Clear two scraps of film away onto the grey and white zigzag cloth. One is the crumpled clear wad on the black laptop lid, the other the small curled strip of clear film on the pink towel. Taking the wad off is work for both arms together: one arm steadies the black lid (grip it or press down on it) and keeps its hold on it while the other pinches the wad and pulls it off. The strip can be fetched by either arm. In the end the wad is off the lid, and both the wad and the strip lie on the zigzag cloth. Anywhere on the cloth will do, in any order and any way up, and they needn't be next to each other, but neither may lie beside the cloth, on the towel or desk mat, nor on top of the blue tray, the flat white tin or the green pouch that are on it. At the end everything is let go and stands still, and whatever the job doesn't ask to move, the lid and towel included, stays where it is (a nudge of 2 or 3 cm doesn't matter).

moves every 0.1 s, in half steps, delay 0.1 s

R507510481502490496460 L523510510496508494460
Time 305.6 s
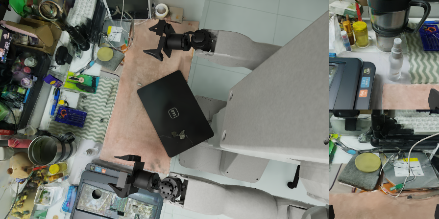C581 R480681348409535523523497597089e634671306 L451680225408534519521503598089e608672196

R514520467503480492460 L546516521491516491460
R521528454505474490460 L564522525485520487468
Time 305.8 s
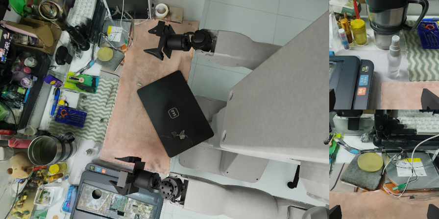C581 R480682345409537517517497599056e636670309 L454682227410537522525505597056e610671193

R525532458509474487460 L570528529485522485489
R519526464507478489460 L556522526489518489500
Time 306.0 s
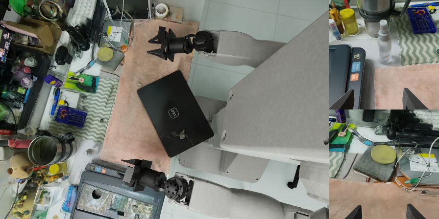C581 R482685340409540510508494599025e639669313 L461685230414543526533508594043e612668188

R519522462505476490475 L556520524489518489500
R519524458507474489500 L562522525485520487500
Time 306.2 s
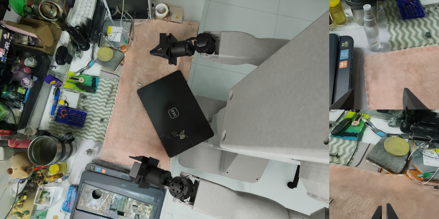C581 R484688335410544501497492600000e641667319 L468687232418549530540511591043e615665182

R517520467507478491500 L552516524489518489500
R517524467507476489500 L552518520487518487500
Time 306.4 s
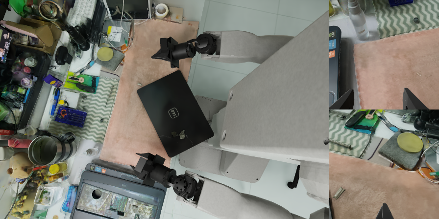C581 R485690331412547495489490599000e642666324 L473690235423554533546512588043e616664178

R519526460507472487500 L558522526485522485500
R514520473505478492500 L544512523489518491500
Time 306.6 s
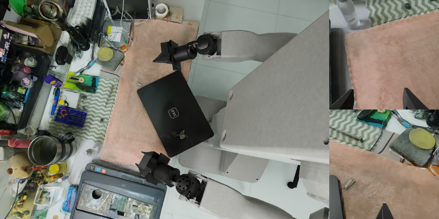C581 R487692327414550489481489598000e643665328 L477691237427559535551513585043e616662175

R514520475505478492500 L548516518489520489500
R517524465507472489500 L554518520485522487500
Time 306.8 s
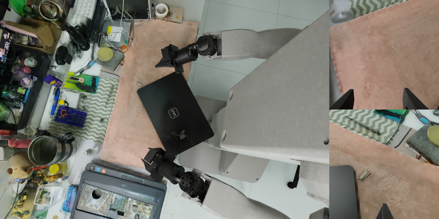C581 R488693325416552484475488596000e643664333 L481693238431563537556514581043e615661170

R521530454509466485500 L564520529483528483500
R517528467511466487500 L562522525483528483500
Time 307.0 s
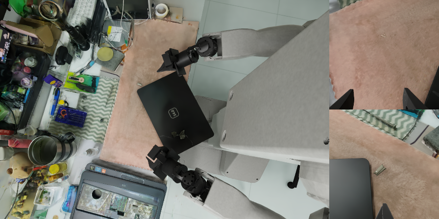C581 R491697318422557475462489592000e643663339 L487696241439569539565515575043e613659165

R512522471509466487500 L554520522483528483500
R512524473509466487500 L550516522483528483500
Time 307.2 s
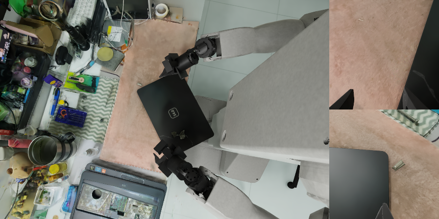C581 R493699314428561467451488586000e640662347 L495699243449576540573513568043e610658159

R512522473509466487500 L542510521483528485500
R510522475511466487500 L538508519483528487500
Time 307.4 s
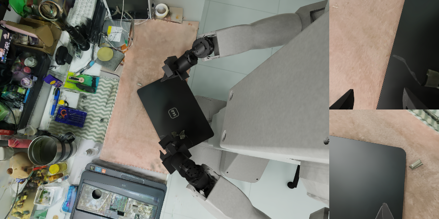C581 R495701310435565460440489579000e637661354 L500701245458582540579512560043e605658154

R508518479511466487500 L535510517483528485500
R505516482509466487500 L538512521483526481500e563544638
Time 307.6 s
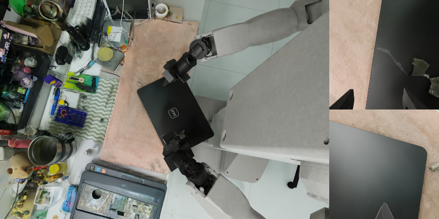C581 R497703306445570454430491571000e632660360 L500701245462584538584514552043e605659157

R503514486509466487500 L556518530482530473500e537542616
R501514488511466489500 L556520526478534472500e507538586
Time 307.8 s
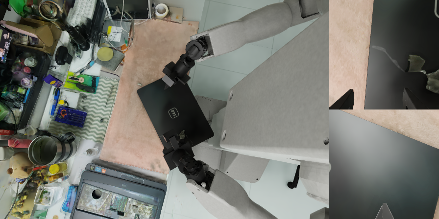C581 R498705303454573449421493561000e626660367 L505702248471588538589510545043e608662165

R499512492511466489500 L548518520478534474500e480534556
R498510494509468489500 L536512519480532477500e462532533
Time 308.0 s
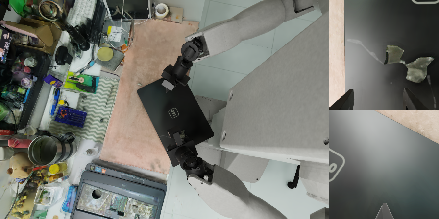C581 R500707300464577446414495551000e620659372 L510704249483592534593504536043e608665170

R492504503508482495500 L517504515487520489500e476524530
R490504503506484496500 L507502514494510498500
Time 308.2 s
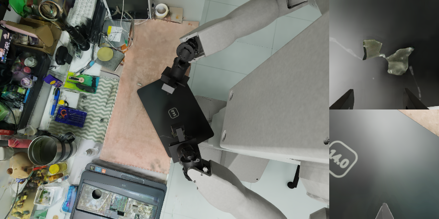C581 R499707300471579446410497543000e615658375 L512705250490595530596501528043e606667173

R502508496505480492500 L511502513
R504508496505480492500 L515504509500504498500e531500544
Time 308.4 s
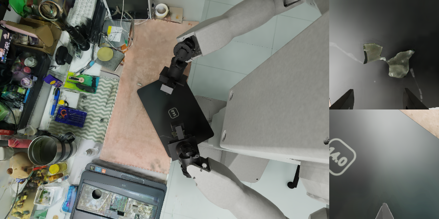C581 R502709298479580444407501536000e611658377 L513705252490595530596501528043e606667175

R488500505504490500500 L514504505e545498559
R490504503502494502500 L517506513
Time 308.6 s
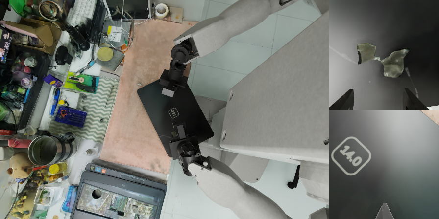C581 R500708298481581445406500533000e608658378 L513706250490596528596502527043e609667179

R498506498 L519504517
R506508494 L513504507e538492553
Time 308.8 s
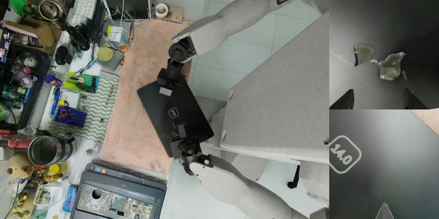C581 R500708298481581445405500532000e607658379 L515706253492595530596500527043e612667182

R502506496 L510502501e547490569
R502506496 L513502509e548490575
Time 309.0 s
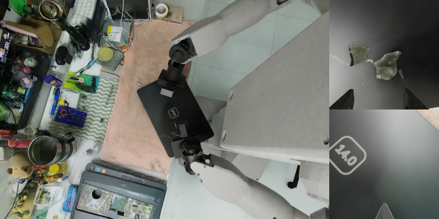C581 R500708298482582445405500532000e607658379 L514707251490596528596503527043e615666187

R502504498 L517500517
R500504500 L507500508
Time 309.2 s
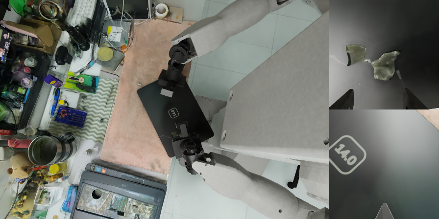C581 R501709298482582445405500531000e607658379 L517707254492595530596500527043e618666192

Le509498513
Le507498514
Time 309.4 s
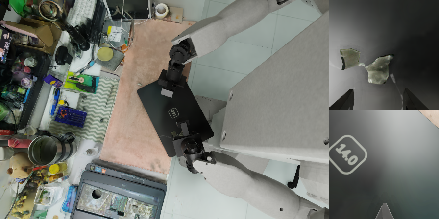C581 R501709298482582445405500531000e607658379 L517707253491595530596500527043e619666194

hold
L504498504
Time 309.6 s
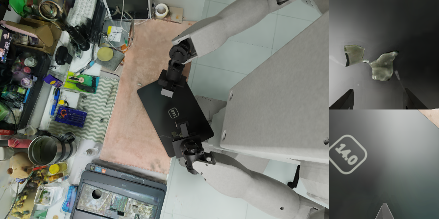C581 R501709298482582445405500531000e607658379 L516707253491595529596501527043e620665194

hold
hold
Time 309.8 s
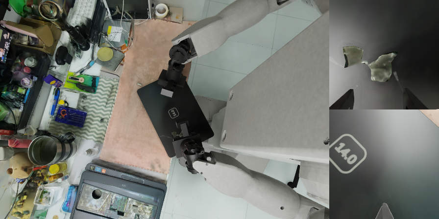C581 R501709298482582445405500531000e607658379 L517707253491595529596500527043e620665195

hold
hold
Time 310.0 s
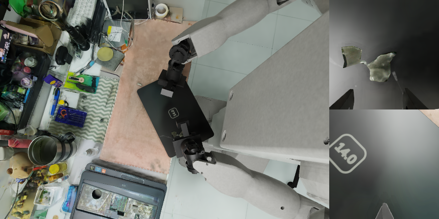C581 R501709298482582445405500531000e607658379 L517707253491595529596500527043e620665195

hold
R500520498 L497510508500508500500
R500540500 L495520514500514500500
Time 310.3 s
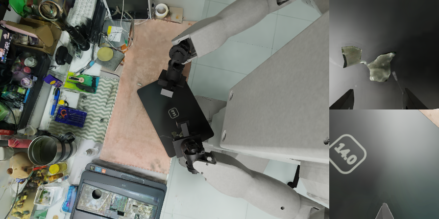C581 R500710298481582445405499531000e607658378 L517707253492595530597501525043e620665194

R508542503 L495526518500516500500e485510517
R516530505 L487522519500516502500e484512521
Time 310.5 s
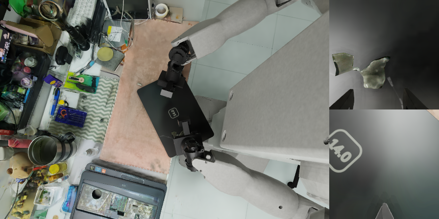C581 R501715298481582445405499532000e608659377 L517710255494595530598500518043e619666195

R516518505 L493524517500508500500
R514514505 L492526507
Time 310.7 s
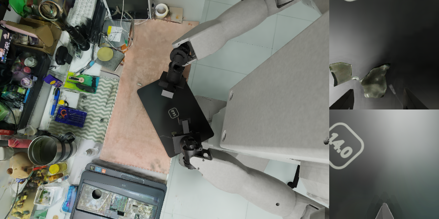C581 R501715298480581445405498531000e609659377 L517712257495595530599500515043e618667196

R512512503 L494526500
R512512501 L498524500
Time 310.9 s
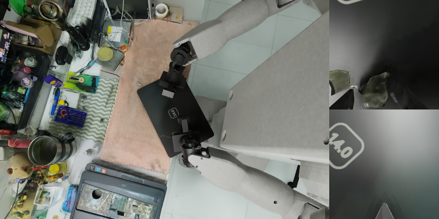C581 R501715298480581444405498531000e609659377 L517715257495595530599500515043e618667197

R512512501 L498516500500500500460
R512512501 L498506500500498500460
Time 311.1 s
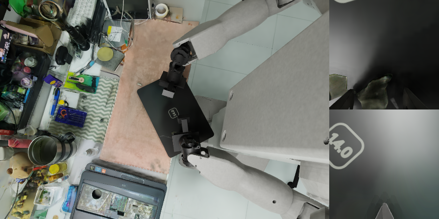C581 R501715298480581444405498531000e609659377 L516716257494595530599502515030e618667197

R512512501 L500504502500500498470
R510512503 L500504502500500498473
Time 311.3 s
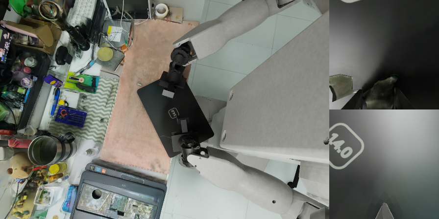C581 R501715298480581444405498531000e609659377 L516716257494595530599502515027e618667197

R512512501 L500490500500500498473
R512512503 L502478500500500498473
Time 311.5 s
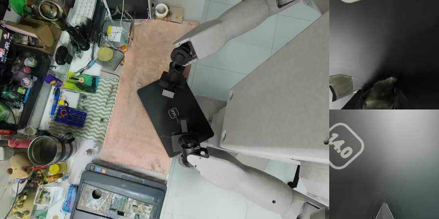C581 R501715298480580444405498531000e609659377 L516716257494595530599501515027e618667197

R510512503 L502480500
R510512503 L498478500
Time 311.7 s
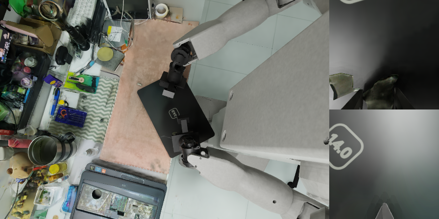C581 R501715298480580444405498531000e609659377 L517714257496595530599500515027e618667197

R510512503 L496478500
R508510503 L496476500
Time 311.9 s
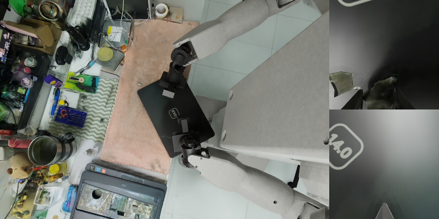C581 R501715298480580444405498531000e609659377 L517712257496595530599499515027e618667197

R508510503 L494478500
R508510503 L494482500
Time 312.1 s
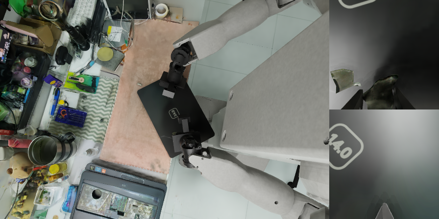C581 R501715298480580444405498531000e609659377 L517710257496595530599499515027e617667197

R508510503 L494482500
R508510503e500500502 L492486501e487506487
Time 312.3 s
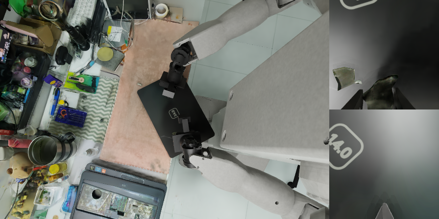C581 R501715298480580444405498531000e609659377 L517709257496595530599499515027e617667196

R508510503 L492486501
R508510503 L492490497
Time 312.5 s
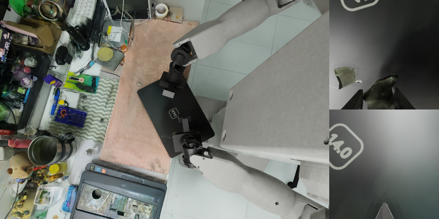C581 R501715298480580444405498531000e609659377 L517708257496595530599500515027e616667195

R508510503 L494492500
R508510503 L496494500e503500512
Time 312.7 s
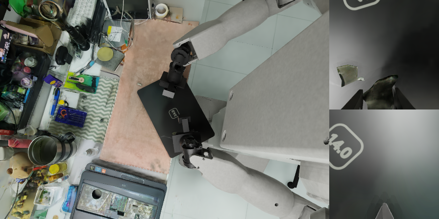C581 R501715298480580444405498531000e609659377 L517708257495595530599500515027e616668195

R508510503 L496496502e503500512
R508510503 L496496502
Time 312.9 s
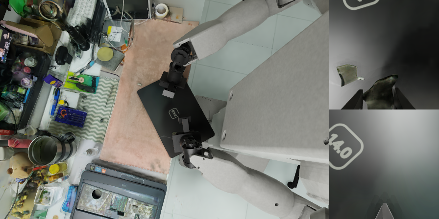C581 R501715298480580444405498531000e609659377 L517707257495595530599500515027e616668195

R508510503 L496496500
R508510503 L496498498
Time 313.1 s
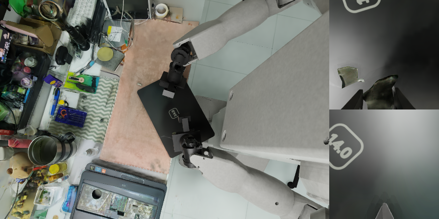C581 R501715298480580444405498531000e609659377 L517707257495595530599500515027e616668196

R508510503
R508510503
R508510503
R500498500504500496506 L478500506500500500506
R492486495 L457500511
R486474497 L429498517
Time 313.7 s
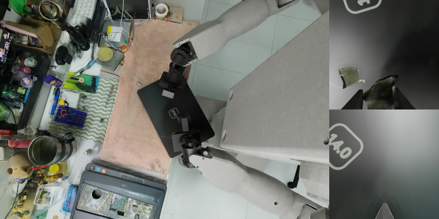C581 R501715298482582446405500531000e608659377 L514708258496595530599499514027e613670197

R482464501 L417496520
R482458503 L415496523
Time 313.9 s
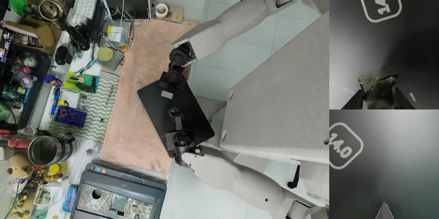C581 R501713298483582446405501531000e607659377 L505707260496595530599500514027e604674200

R484468503 L445496514
R485478507500498502538 L445498514
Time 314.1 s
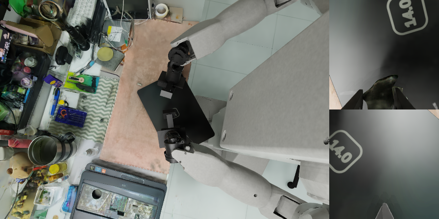C581 R499710298482582446405500531005e606659378 L499707261495595530599501515027e599676202

R485484511500498500538 L439500517
R481484513500496500528 L423502522
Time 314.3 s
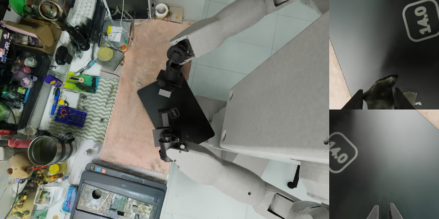C581 R499710298483582446405500531030e605659378 L497708262497595530599498514027e594677203

R483488511502498500508 L437492515
R481488513 L443492514
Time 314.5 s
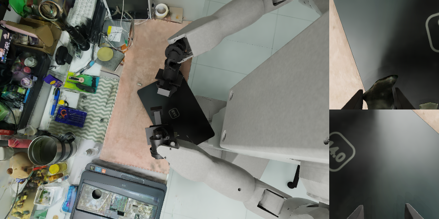C581 R497709300483582446405500530037e603658379 L488707264494595530599501515027e588679205

R479484516502496500500 L441500517
R475484520 L427504522
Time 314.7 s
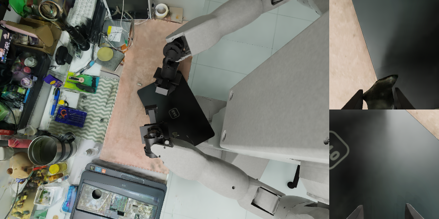C581 R496708301484583446404501529037e601658380 L485708265497595530599499515027e583680207

R477486518 L439492517e436508507
R477486514502496502500 L443490516e436506503
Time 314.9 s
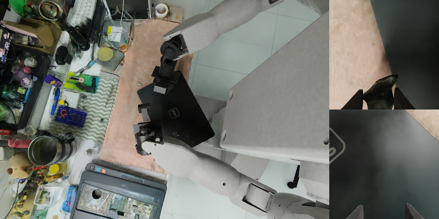C581 R493707303484583447404500529037e600658380 L477707267495595530599501515027e577681209

R479486514502494500500 L437496515
R473484518 L425504518
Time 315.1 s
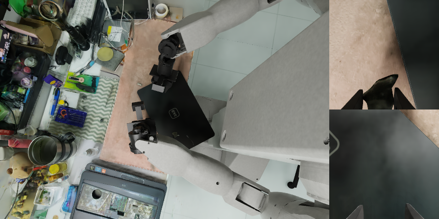C581 R493707303487584447404501527037e598658381 L473708268496595530599500515027e571682210

R477486516502498502500 L443492516
R479488516502496502500 L445492518
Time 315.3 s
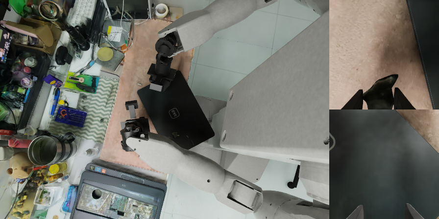C581 R490706305486584448404500527037e596657382 L466707269494595530599501515027e565682211

R479486516502496500500 L439496519e434498507
R475486518504496502500 L427502522e420494508
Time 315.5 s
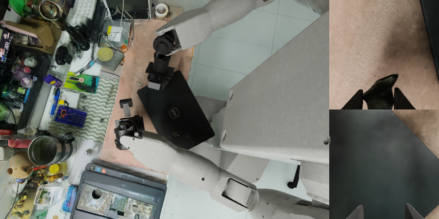C581 R489706306487584448403501525037e594657382 L463709271497595530599499515027e560682213

R479486514 L441492513
R481488513502496502500 L441492513
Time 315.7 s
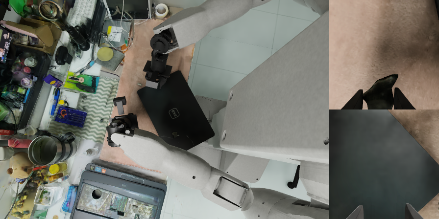C581 R486705307487585449403499525037e592657383 L455707273495595530599501515027e554681213

R483490513 L439498517
R479490516504496500500 L427502520
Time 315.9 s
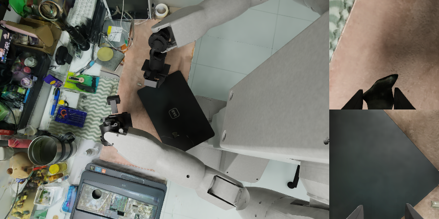C581 R486705308488585449403500523037e591656383 L451709273496595529599499515027e549680215

R483488511 L443490518e440488505
R479486512502496502500 L441488519e440486501
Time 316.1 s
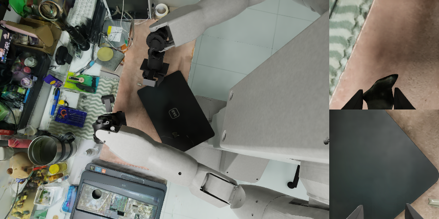C581 R484704309488586450402500522037e589656384 L444707276495595531599500516027e543679216

R481490513 L437498515
R479492516502496500500 L423504514
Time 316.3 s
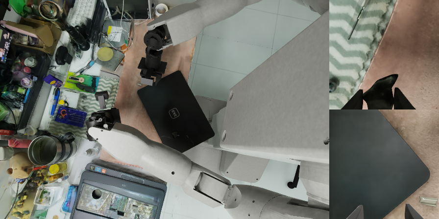C581 R483704310489586450402500521037e587656384 L440708277496595530599499515027e538678217

R483490511 L445494512
R481488510502496502500 L447500518
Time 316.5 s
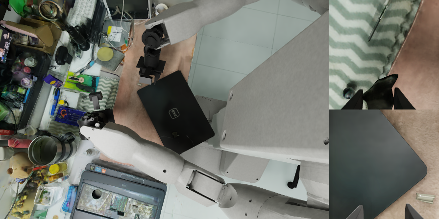C581 R481703312490586451402500520037e586655384 L431708278494595530599501516027e532676219

R479490512504494500500 L443520520e449480510
R479492512 L451528518e452482506
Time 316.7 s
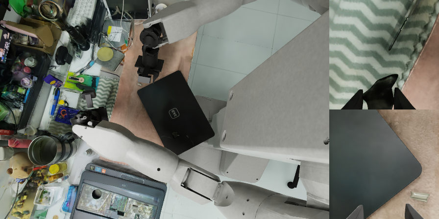C581 R480704312492587451402501518037e584655385 L428710280495595531599500516027e528675220

R471488514502496502500e476502496 L463524509
R473490512502494502500 L462520505
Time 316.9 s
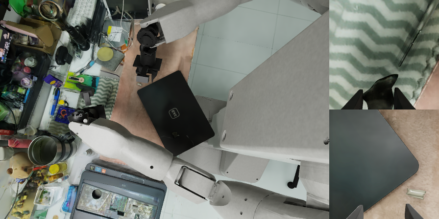C581 R479703314492588453401501517037e582655385 L425712281495595530599500515027e525673221

R471496510504494500500 L480524506
R470494506504494500500 L496522506
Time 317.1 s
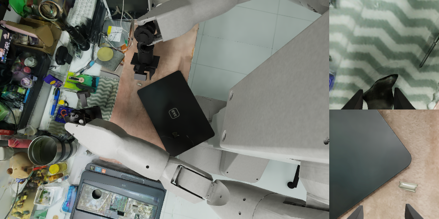C581 R476704316494589454401501515037e580655384 L422715280495595530599500516027e524673222

R470496506504494502500 L500510506502500500514e493498488
R472498506504492502500 L500506504502500500512e493498485
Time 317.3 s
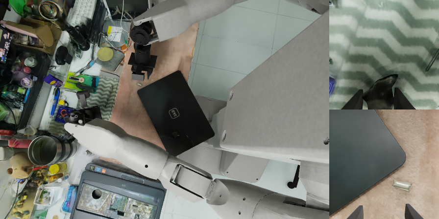C581 R474704317494589455401501514037e577655384 L422716282495595531599500516031e523673222

R480504502502492500500 L502504498498500498508
R482504497502494500500 L493500490
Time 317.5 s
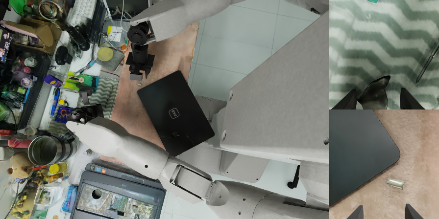C581 R472705317496590456401501511037e575655384 L423717283496595531599499515039e523673221

R486506495502494502500 L494480494
R487506493502494502500 L498462498502500502500
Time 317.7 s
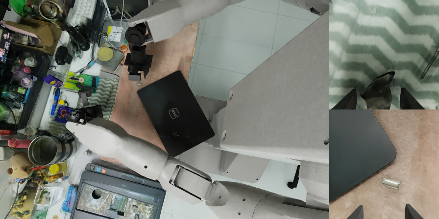C581 R471707317497590457400501509037e573655383 L423716282496595531599499515039e523673220

R492504495 L509446483508500503500
R492500497 L520438470514500503500
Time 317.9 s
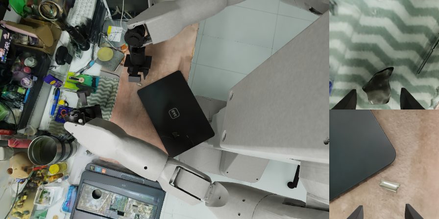C581 R471708317497591458400501508037e573655383 L422710282494594533599501515039e523673219

R494500496 L525448464516500503500
R496500496 L535464457514500501500e532516445
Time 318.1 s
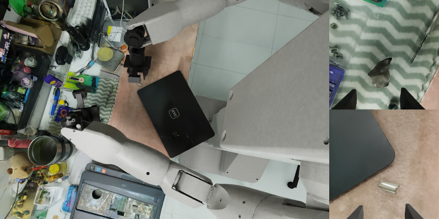C581 R470708317497591458400501508037e572656382 L423703278492592539599501516039e525674216

R496498494 L541462461518502501500e536516441
R496498494 L539452455518500501500
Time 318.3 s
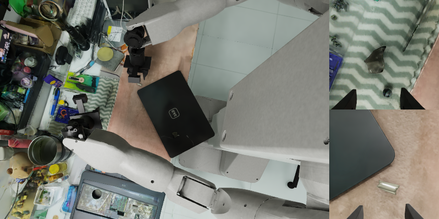C581 R471709316497591458400501508037e572656382 L428699275493589545599500515039e528675211

R496498494 L523472466510498501500
R496498496 L526472472510500501500
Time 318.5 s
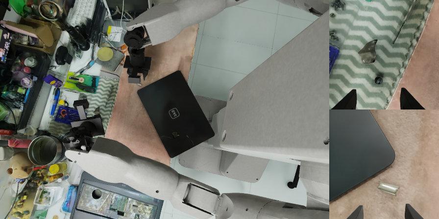C581 R470709316498591458400501508037e572656382 L429694270491587549599501517039e531676207

R496496496 L530468476514502501500e525506454
R496496496 L532462471516502501500e524504446
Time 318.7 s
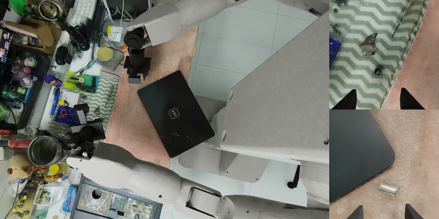C581 R470709316497591458400501508037e572656382 L432690270492583555599500515039e533677204

R496496496 L521474464510500501500
R496496496 L512486473
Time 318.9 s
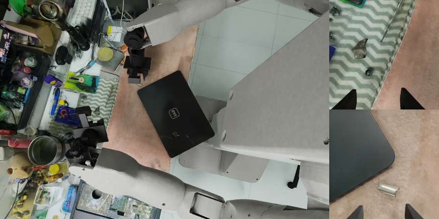C581 R470709316497591458400501508037e572656382 L434687265491582557599500515039e534677200

R496496498 L517488489506500500500
L518488495506502500500e509498465
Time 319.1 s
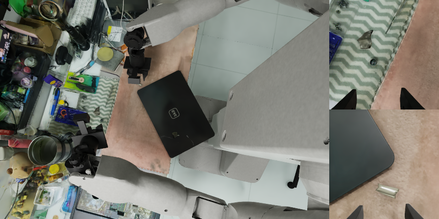C581 R470709316497591458400501508037e572656382 L434686264490581558599501516039e536677198

L517488493506502500500e507496457
L508494479502500502500
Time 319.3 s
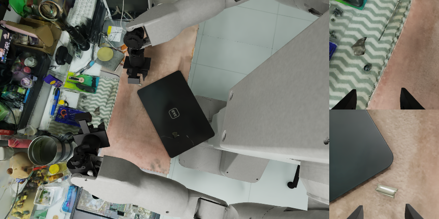C581 R470709316497591458400500508037e572656382 L437684265492578562599499514039e536677196

R500500498 L505494482
L511494491504500500500
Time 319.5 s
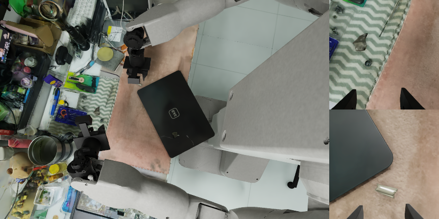C581 R470709316497591458400500508037e572656382 L436683261489578561599501516039e536677193

L514492497e506496471
L512494495504500500500e503496466
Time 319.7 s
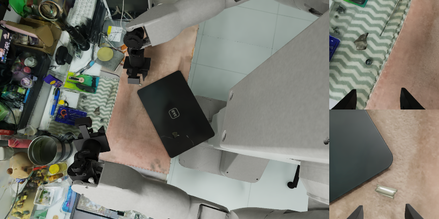C581 R470709316497591458400500508037e572656382 L437681263490577564599500515039e537677191

L503500488
L501504492
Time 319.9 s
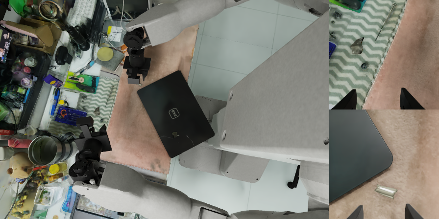C581 R470709316497591458400500508037e572656382 L438681261490577564599501515039e537676189

L504506500
L504504500
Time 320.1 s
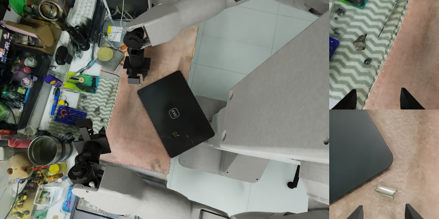C581 R470709316497591458400500508037e572656382 L437681261489577563599501515039e537676188

L502504500
hold
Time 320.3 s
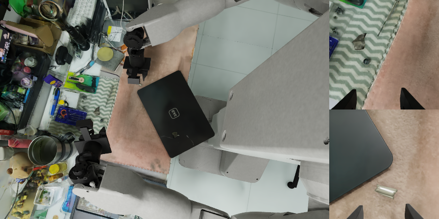C581 R470709316497591458400500508037e572656382 L438681261490577563599501515039e537676188

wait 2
R499520486500508500500
R496540472500516500500
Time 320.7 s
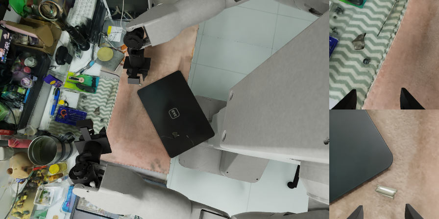C581 R469709315495591458400499509037e572657381 L438681261490577563599501515039e537676188

R500544474500512498500
R511542483
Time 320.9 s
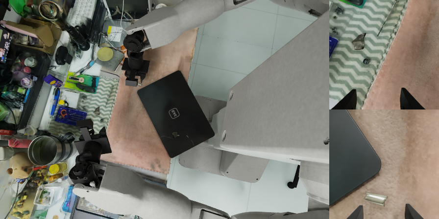C581 R468714312493590458401499514037e572659378 L438681261490577563599501515039e537676188

R506530500
R498522506
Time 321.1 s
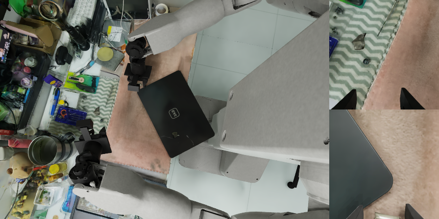C581 R469717311494590457401500514037e572660377 L438681261490577563599501515039e537676188

R500516506502502500463
R500510506502500500463
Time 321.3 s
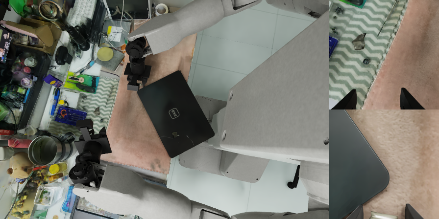C581 R469717312494590457401501514025e572660377 L438681261490577563599501515039e537676188

R498506506502500500475
R500508506502500500475
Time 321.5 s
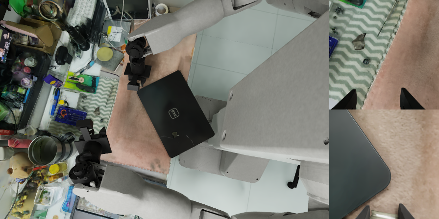C581 R469718312494590458401500514025e572660377 L438681261490577563599501515039e537676188

R502496504502502500475
R502484504
R500458504
R500440500
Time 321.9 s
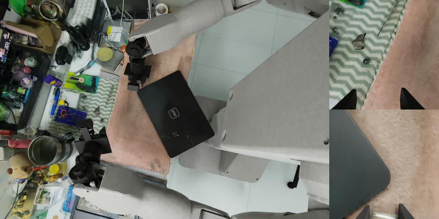C581 R469716311494591458401501515025e572660377 L438681261490577563599501515039e537676188

R500456504
R494478506
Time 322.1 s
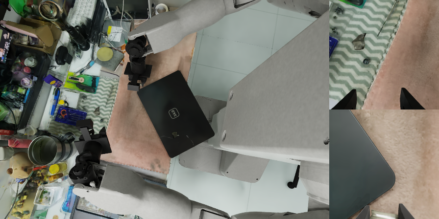C581 R469710311494591458401500514025e572659378 L438681261490577563599501515039e537676188

R500496502
R504500500
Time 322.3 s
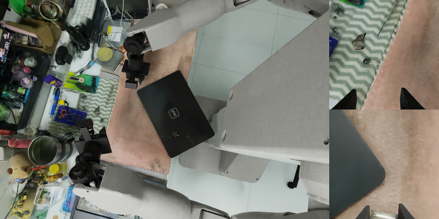C581 R468709311493591458401499515025e571658379 L438681261490577563599501515039e537676188

R506500502
R504498502
R504498502
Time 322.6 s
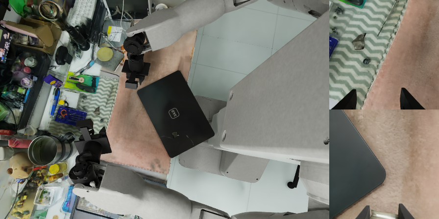C581 R468709311493591458401499515025e571658379 L438681261490577563599501515039e537676188

hold
hold
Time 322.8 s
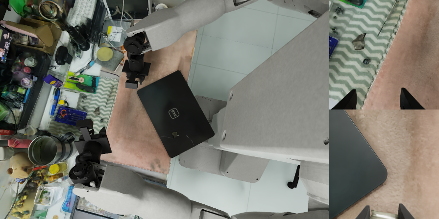C581 R469709312494591458401500515025e571658379 L438681261490577563599501515039e537676188

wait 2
R481500491
R463498485500502500490
R438498479500506500490
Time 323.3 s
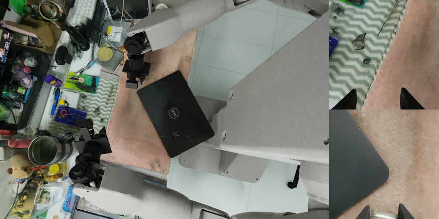C581 R467711312495591459401502515025e569659378 L438681261490577563599501515039e537676188

R421490466498506502490
R419490464498506502490
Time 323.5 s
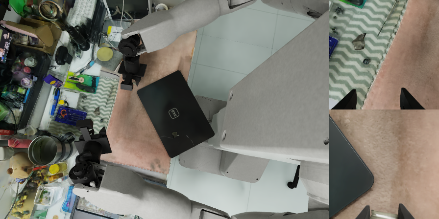C581 R460710309494591458402501518025e564660375 L438681261490577563599501515039e537676188

R423492466500506502490
R423494468500506502490
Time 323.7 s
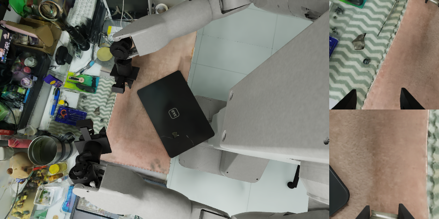C581 R454710306492591459402501520025e558661371 L438681261490577563599501515039e537676188

R423492468500506502490
R421492466500506502490
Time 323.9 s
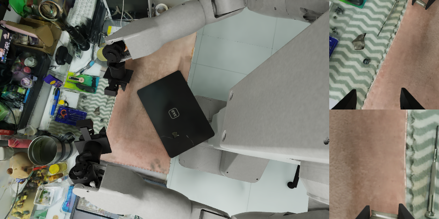C581 R447710304492591459402501522025e553661367 L438681261490577563599501515039e537676188

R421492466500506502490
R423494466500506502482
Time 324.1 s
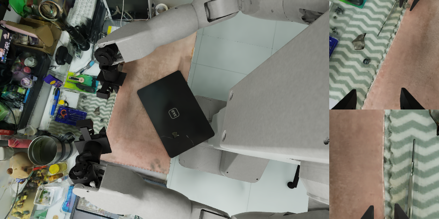C581 R440709301491591459403501524000e547661362 L438681261490577563599501515039e537676188

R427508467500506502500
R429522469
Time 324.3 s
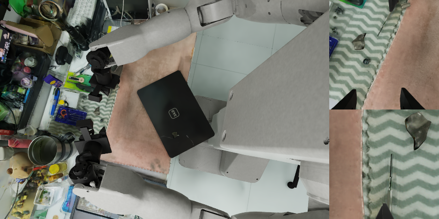C581 R433710298489591459404501526000e541660358 L438681261490577563599501515039e537676188

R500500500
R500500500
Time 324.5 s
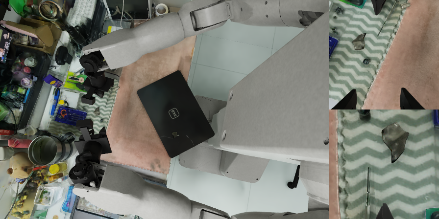C581 R429711296488591460404499527000e539660356 L438681261490577563599501515039e537676188

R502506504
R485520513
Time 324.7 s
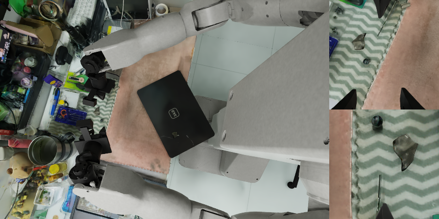C581 R431712298490591460404501527000e540661356 L438681261490577563599501515039e537676188

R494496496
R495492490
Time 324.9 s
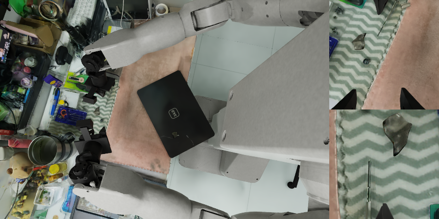C581 R431713299489591460404501527000e540661356 L438681261490577563599501515039e537676188

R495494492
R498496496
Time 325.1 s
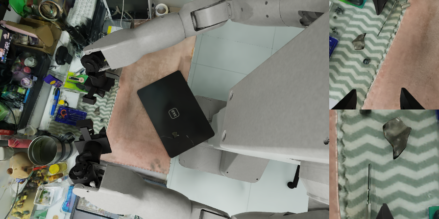C581 R430712298489591460404500527000e539661356 L438681261490577563599501515039e537676188

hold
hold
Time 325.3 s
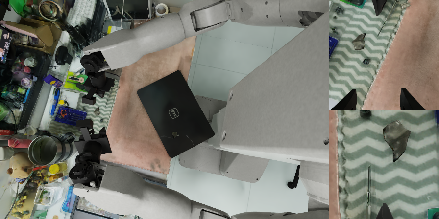C581 R430712298489591460404500527000e539661355 L438681261490577563599501515039e537676188

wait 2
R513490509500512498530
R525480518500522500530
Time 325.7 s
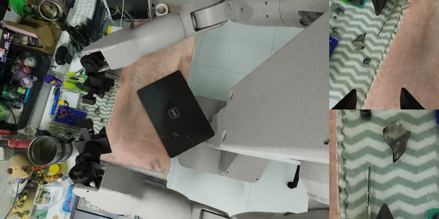C581 R430711297488591460404500529006e540661356 L438681261490577563599501515039e537676188

R538472525500530500523
R553486540502534498505
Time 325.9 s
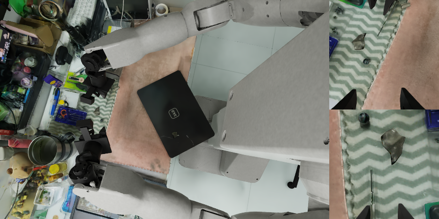C581 R432706298483590461408499538028e544662357 L438681261490577563599501515039e537676188

R555490540502536498500
R553488532500534498500
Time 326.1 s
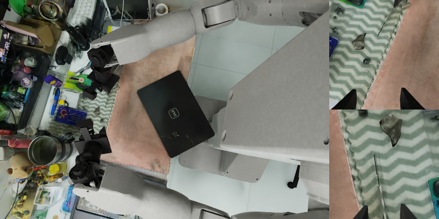C581 R437704303478591464413499550029e551664359 L438681261490577563599501515039e537676188

R546490527500534498500e578552448
R542496523500534498500e581576373
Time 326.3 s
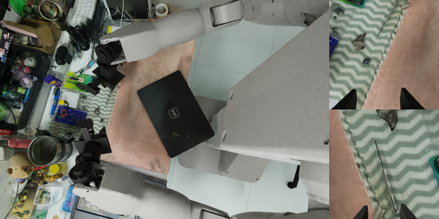C581 R440702307475591467419499559029e557667357 L438681261490577563599501515039e537676188

R531504508498526498500e564568367
R539518483494528496500e564566339
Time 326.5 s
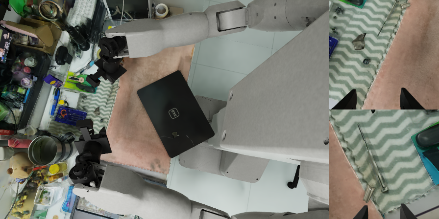C581 R441700312470591471425496566029e561672349 L438681261490577563599501515039e537676188

R537526485494532496500e559554327
R528524494496528498500e545538356
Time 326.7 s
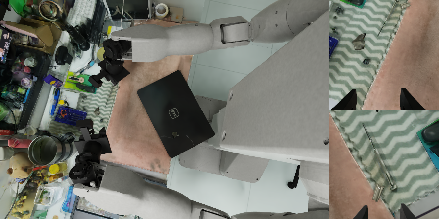C581 R443702310469591472429498571029e565677338 L438681261490577563599501515039e537676188

R518522495496530498500e533526361
R511524489496528498500e522516366
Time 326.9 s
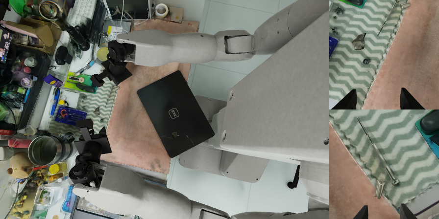C581 R444703312466591475436498577029e568679327 L438681261490577563599501515039e537676188

R505522482496526498500e512508371
R504516480496516498500e504502399
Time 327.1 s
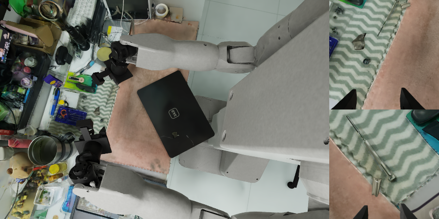C581 R445705312464591478444498583029e570680314 L438681261490577563599501515039e537676188

R500514480496518498500e503496409
R497514488498524500500
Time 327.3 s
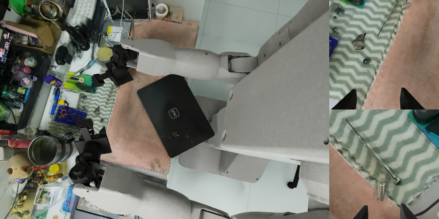C581 R444706311463590480449499586029e570680306 L438681261490577563599501515039e537676188

R497512492498518500500
R503510486496508498500e500494454
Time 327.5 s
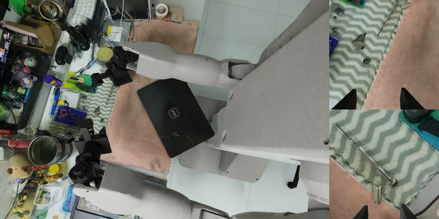C581 R443707311461590482454498589029e570680302 L438681261490577563599501515039e537676188

R503506492e498496472
R502506502
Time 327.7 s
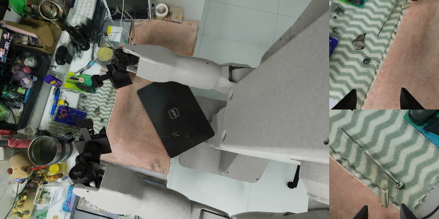C581 R444707311461590481455500590029e569679299 L438681261490577563599501515039e537676188

R502506498
R504506498
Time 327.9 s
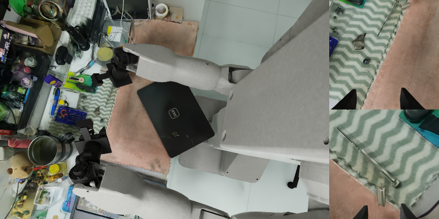C581 R444707310461590481455500590029e569679298 L438681261490577563599501515039e537676188

R502506500
R502504500
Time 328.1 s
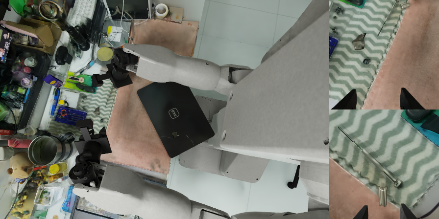C581 R444707310462590481455500590029e569679298 L438681261490577563599501515039e537676188

hold
hold
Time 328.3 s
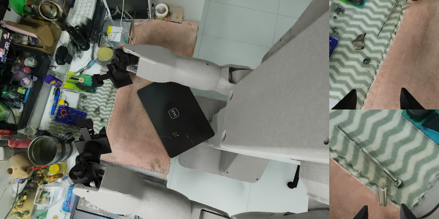C581 R444708310462590481455500590029e569679298 L438681261490577563599501515039e537676188

hold
R496524496504488496500
R491548493506476494500
R494550494504482494500
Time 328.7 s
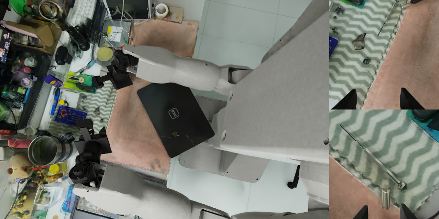C581 R444713307466592479448500585029e569679299 L438681261490577563599501515039e537676188

R495532508
R497520510
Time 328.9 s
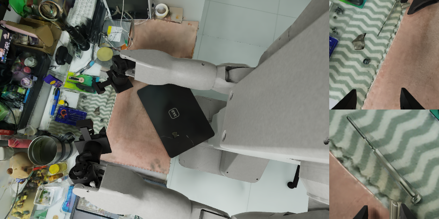C581 R444716308467592479446499584029e568679300 L438681261490577563599501515039e537676188

R500518500
R500512500498500500471e499498488
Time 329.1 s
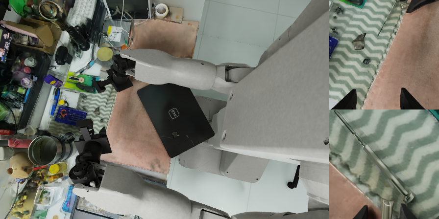C581 R443718309467592479446500584022e568679300 L438681261490577563599501515039e537676188

R500508500500500500471
R498506502502500500484
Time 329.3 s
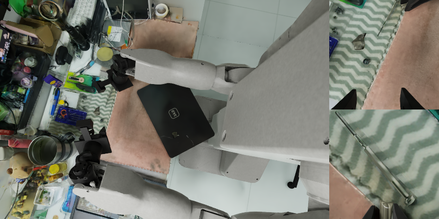C581 R443718308466592478446500584010e568679299 L438681261490577563599501515039e537676188

R500506502502500500490
R500506504500500500490
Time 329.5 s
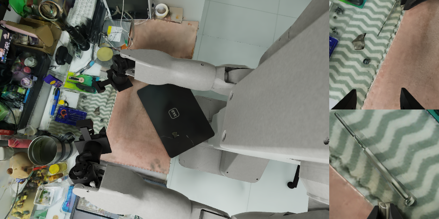C581 R443718308466592479446500584010e568679299 L438681261490577563599501515039e537676188

R500506504500500500490
R500494504
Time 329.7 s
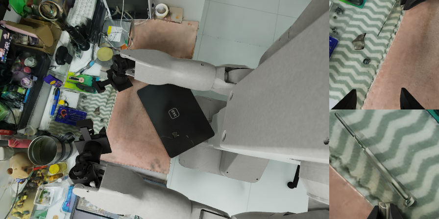C581 R443718308466591478446500584010e568679299 L438681261490577563599501515039e537676188

R500480502
R500456502
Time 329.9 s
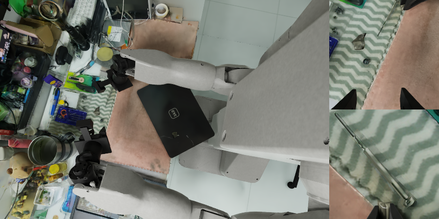C581 R443717308467592479446500584010e568679299 L438681261490577563599501515039e537676188

R498434500
R498452506
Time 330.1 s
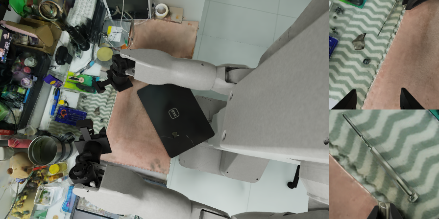C581 R444713307468592478446501584010e568679300 L438681261490577563599501515039e537676188

R495474510
R498494504
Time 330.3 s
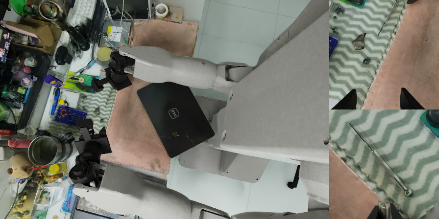C581 R443709308466592478446500584010e567679301 L438681261490577563599501515039e537676188

hold
hold
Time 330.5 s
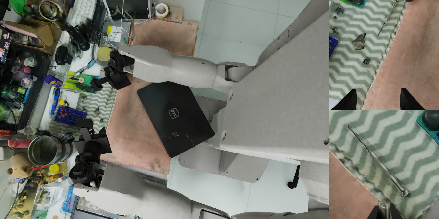C581 R443710308466592479446500584010e566679301 L438681261490577563599501515039e537676188

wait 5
R485496491500498500490
R471496482500496500490
R452498470500494498490
R435494459500492500490
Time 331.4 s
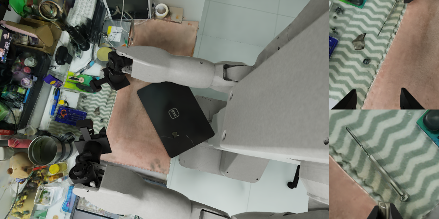C581 R440711307468592478444500583010e563678301 L438681261490577563599501515039e537676188

R443492462500492502490
R447508462498494502490
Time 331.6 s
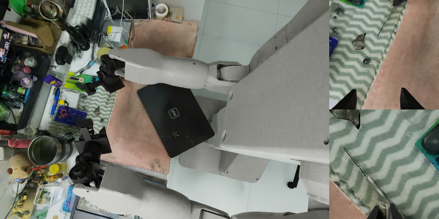C581 R433710303468592478442500582010e558677301 L438681261490577563599501515039e537676188

R447528466
R460538469
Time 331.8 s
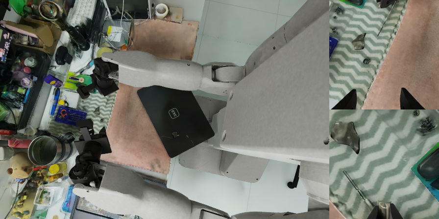C581 R428712301467592478442499581010e554675299 L438681261490577563599501515039e537676188

R474528472
R485518483
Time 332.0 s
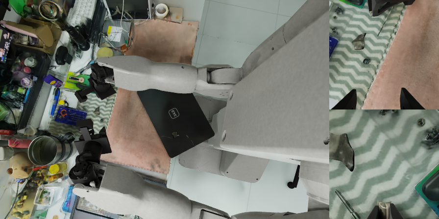C581 R426716298468592477441500581010e551674297 L438681261490577563599501515039e537676188

R493520492
R496510496500498500514e499502512
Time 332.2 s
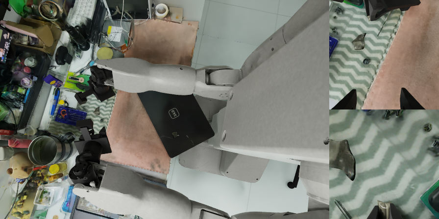C581 R426717298468592477441500581010e551674296 L438681261490577563599501515039e537676188

R498506494500498500512e499502516
R500504494500498500511
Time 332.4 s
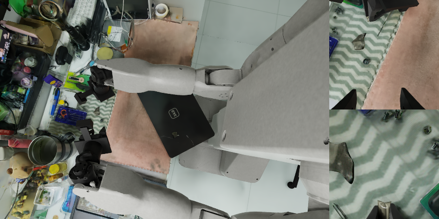C581 R425717296468592477440499580020e551674297 L438681261490577563599501515039e537676188

R500504502
R502484504
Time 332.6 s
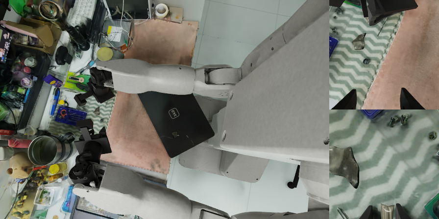C581 R425717296468592476440500580021e551674298 L438681261490577563599501515039e537676188

R502464502
R515430515
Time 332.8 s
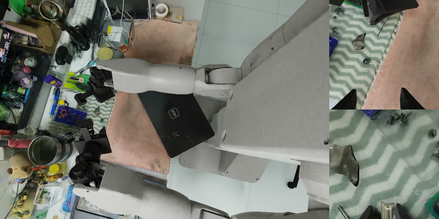C581 R426715297469592476441501581021e551674299 L438681261490577563599501515039e537676188

R528406526
R531408534
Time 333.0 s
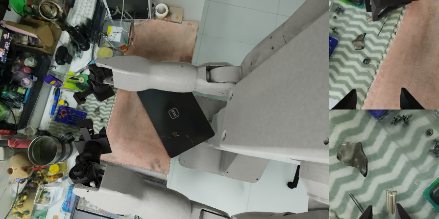C581 R428706297469592475440502580021e552675302 L438681261490577563599501515039e537676188

R529426538
R518464523
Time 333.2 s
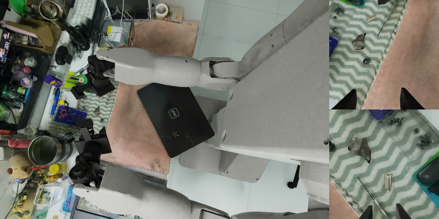C581 R431697302468592476441500581021e553676308 L438681261490577563599501515039e537676188

R508490505e504500494
R502504498e501500484
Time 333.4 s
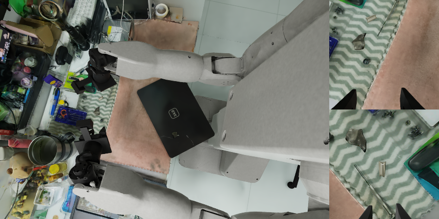C581 R432696304467592478441499581021e554676308 L438681261490577563599501515039e537676188

R501502488
R501500490
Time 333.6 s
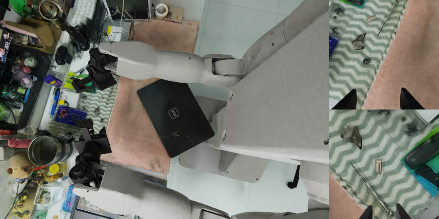C581 R432696304467592478442499581021e554676307 L438681261490577563599501515039e537676188

R502500494
hold
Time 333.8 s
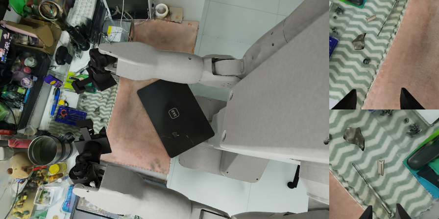C581 R432696303468592477441499581021e554676307 L438681261490577563599501515039e537676188

hold
hold
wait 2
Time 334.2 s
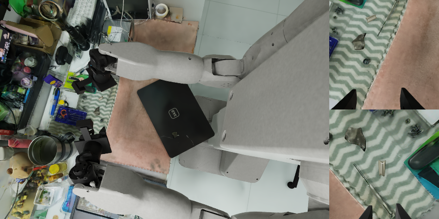C581 R432696303468592477441499581021e554676307 L438681261490577563599501515039e537676188

hold
hold
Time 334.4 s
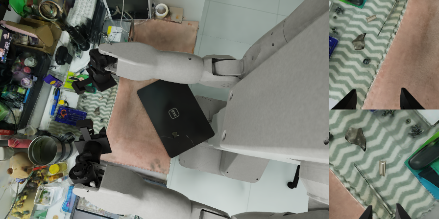C581 R432696303468592477441499581021e554676307 L438681261490577563599501515039e537676188

hold
hold
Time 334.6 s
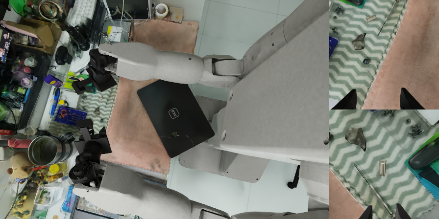C581 R432696303468592477441499581021e554676307 L438681261490577563599501515039e537676188

hold
hold
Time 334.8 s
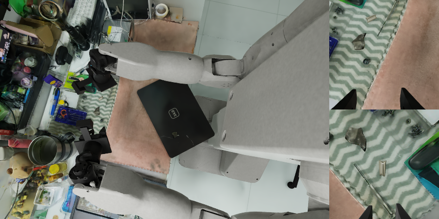C581 R432696303468592477441499581021e554676307 L438681261490577563599501515039e537676188

hold
hold
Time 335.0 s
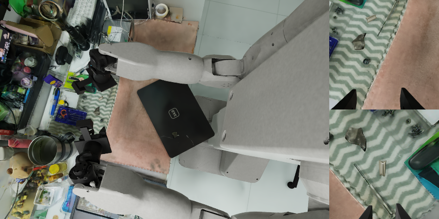C581 R432696303468592477441499581021e554676307 L438681261490577563599501515039e537676188

done
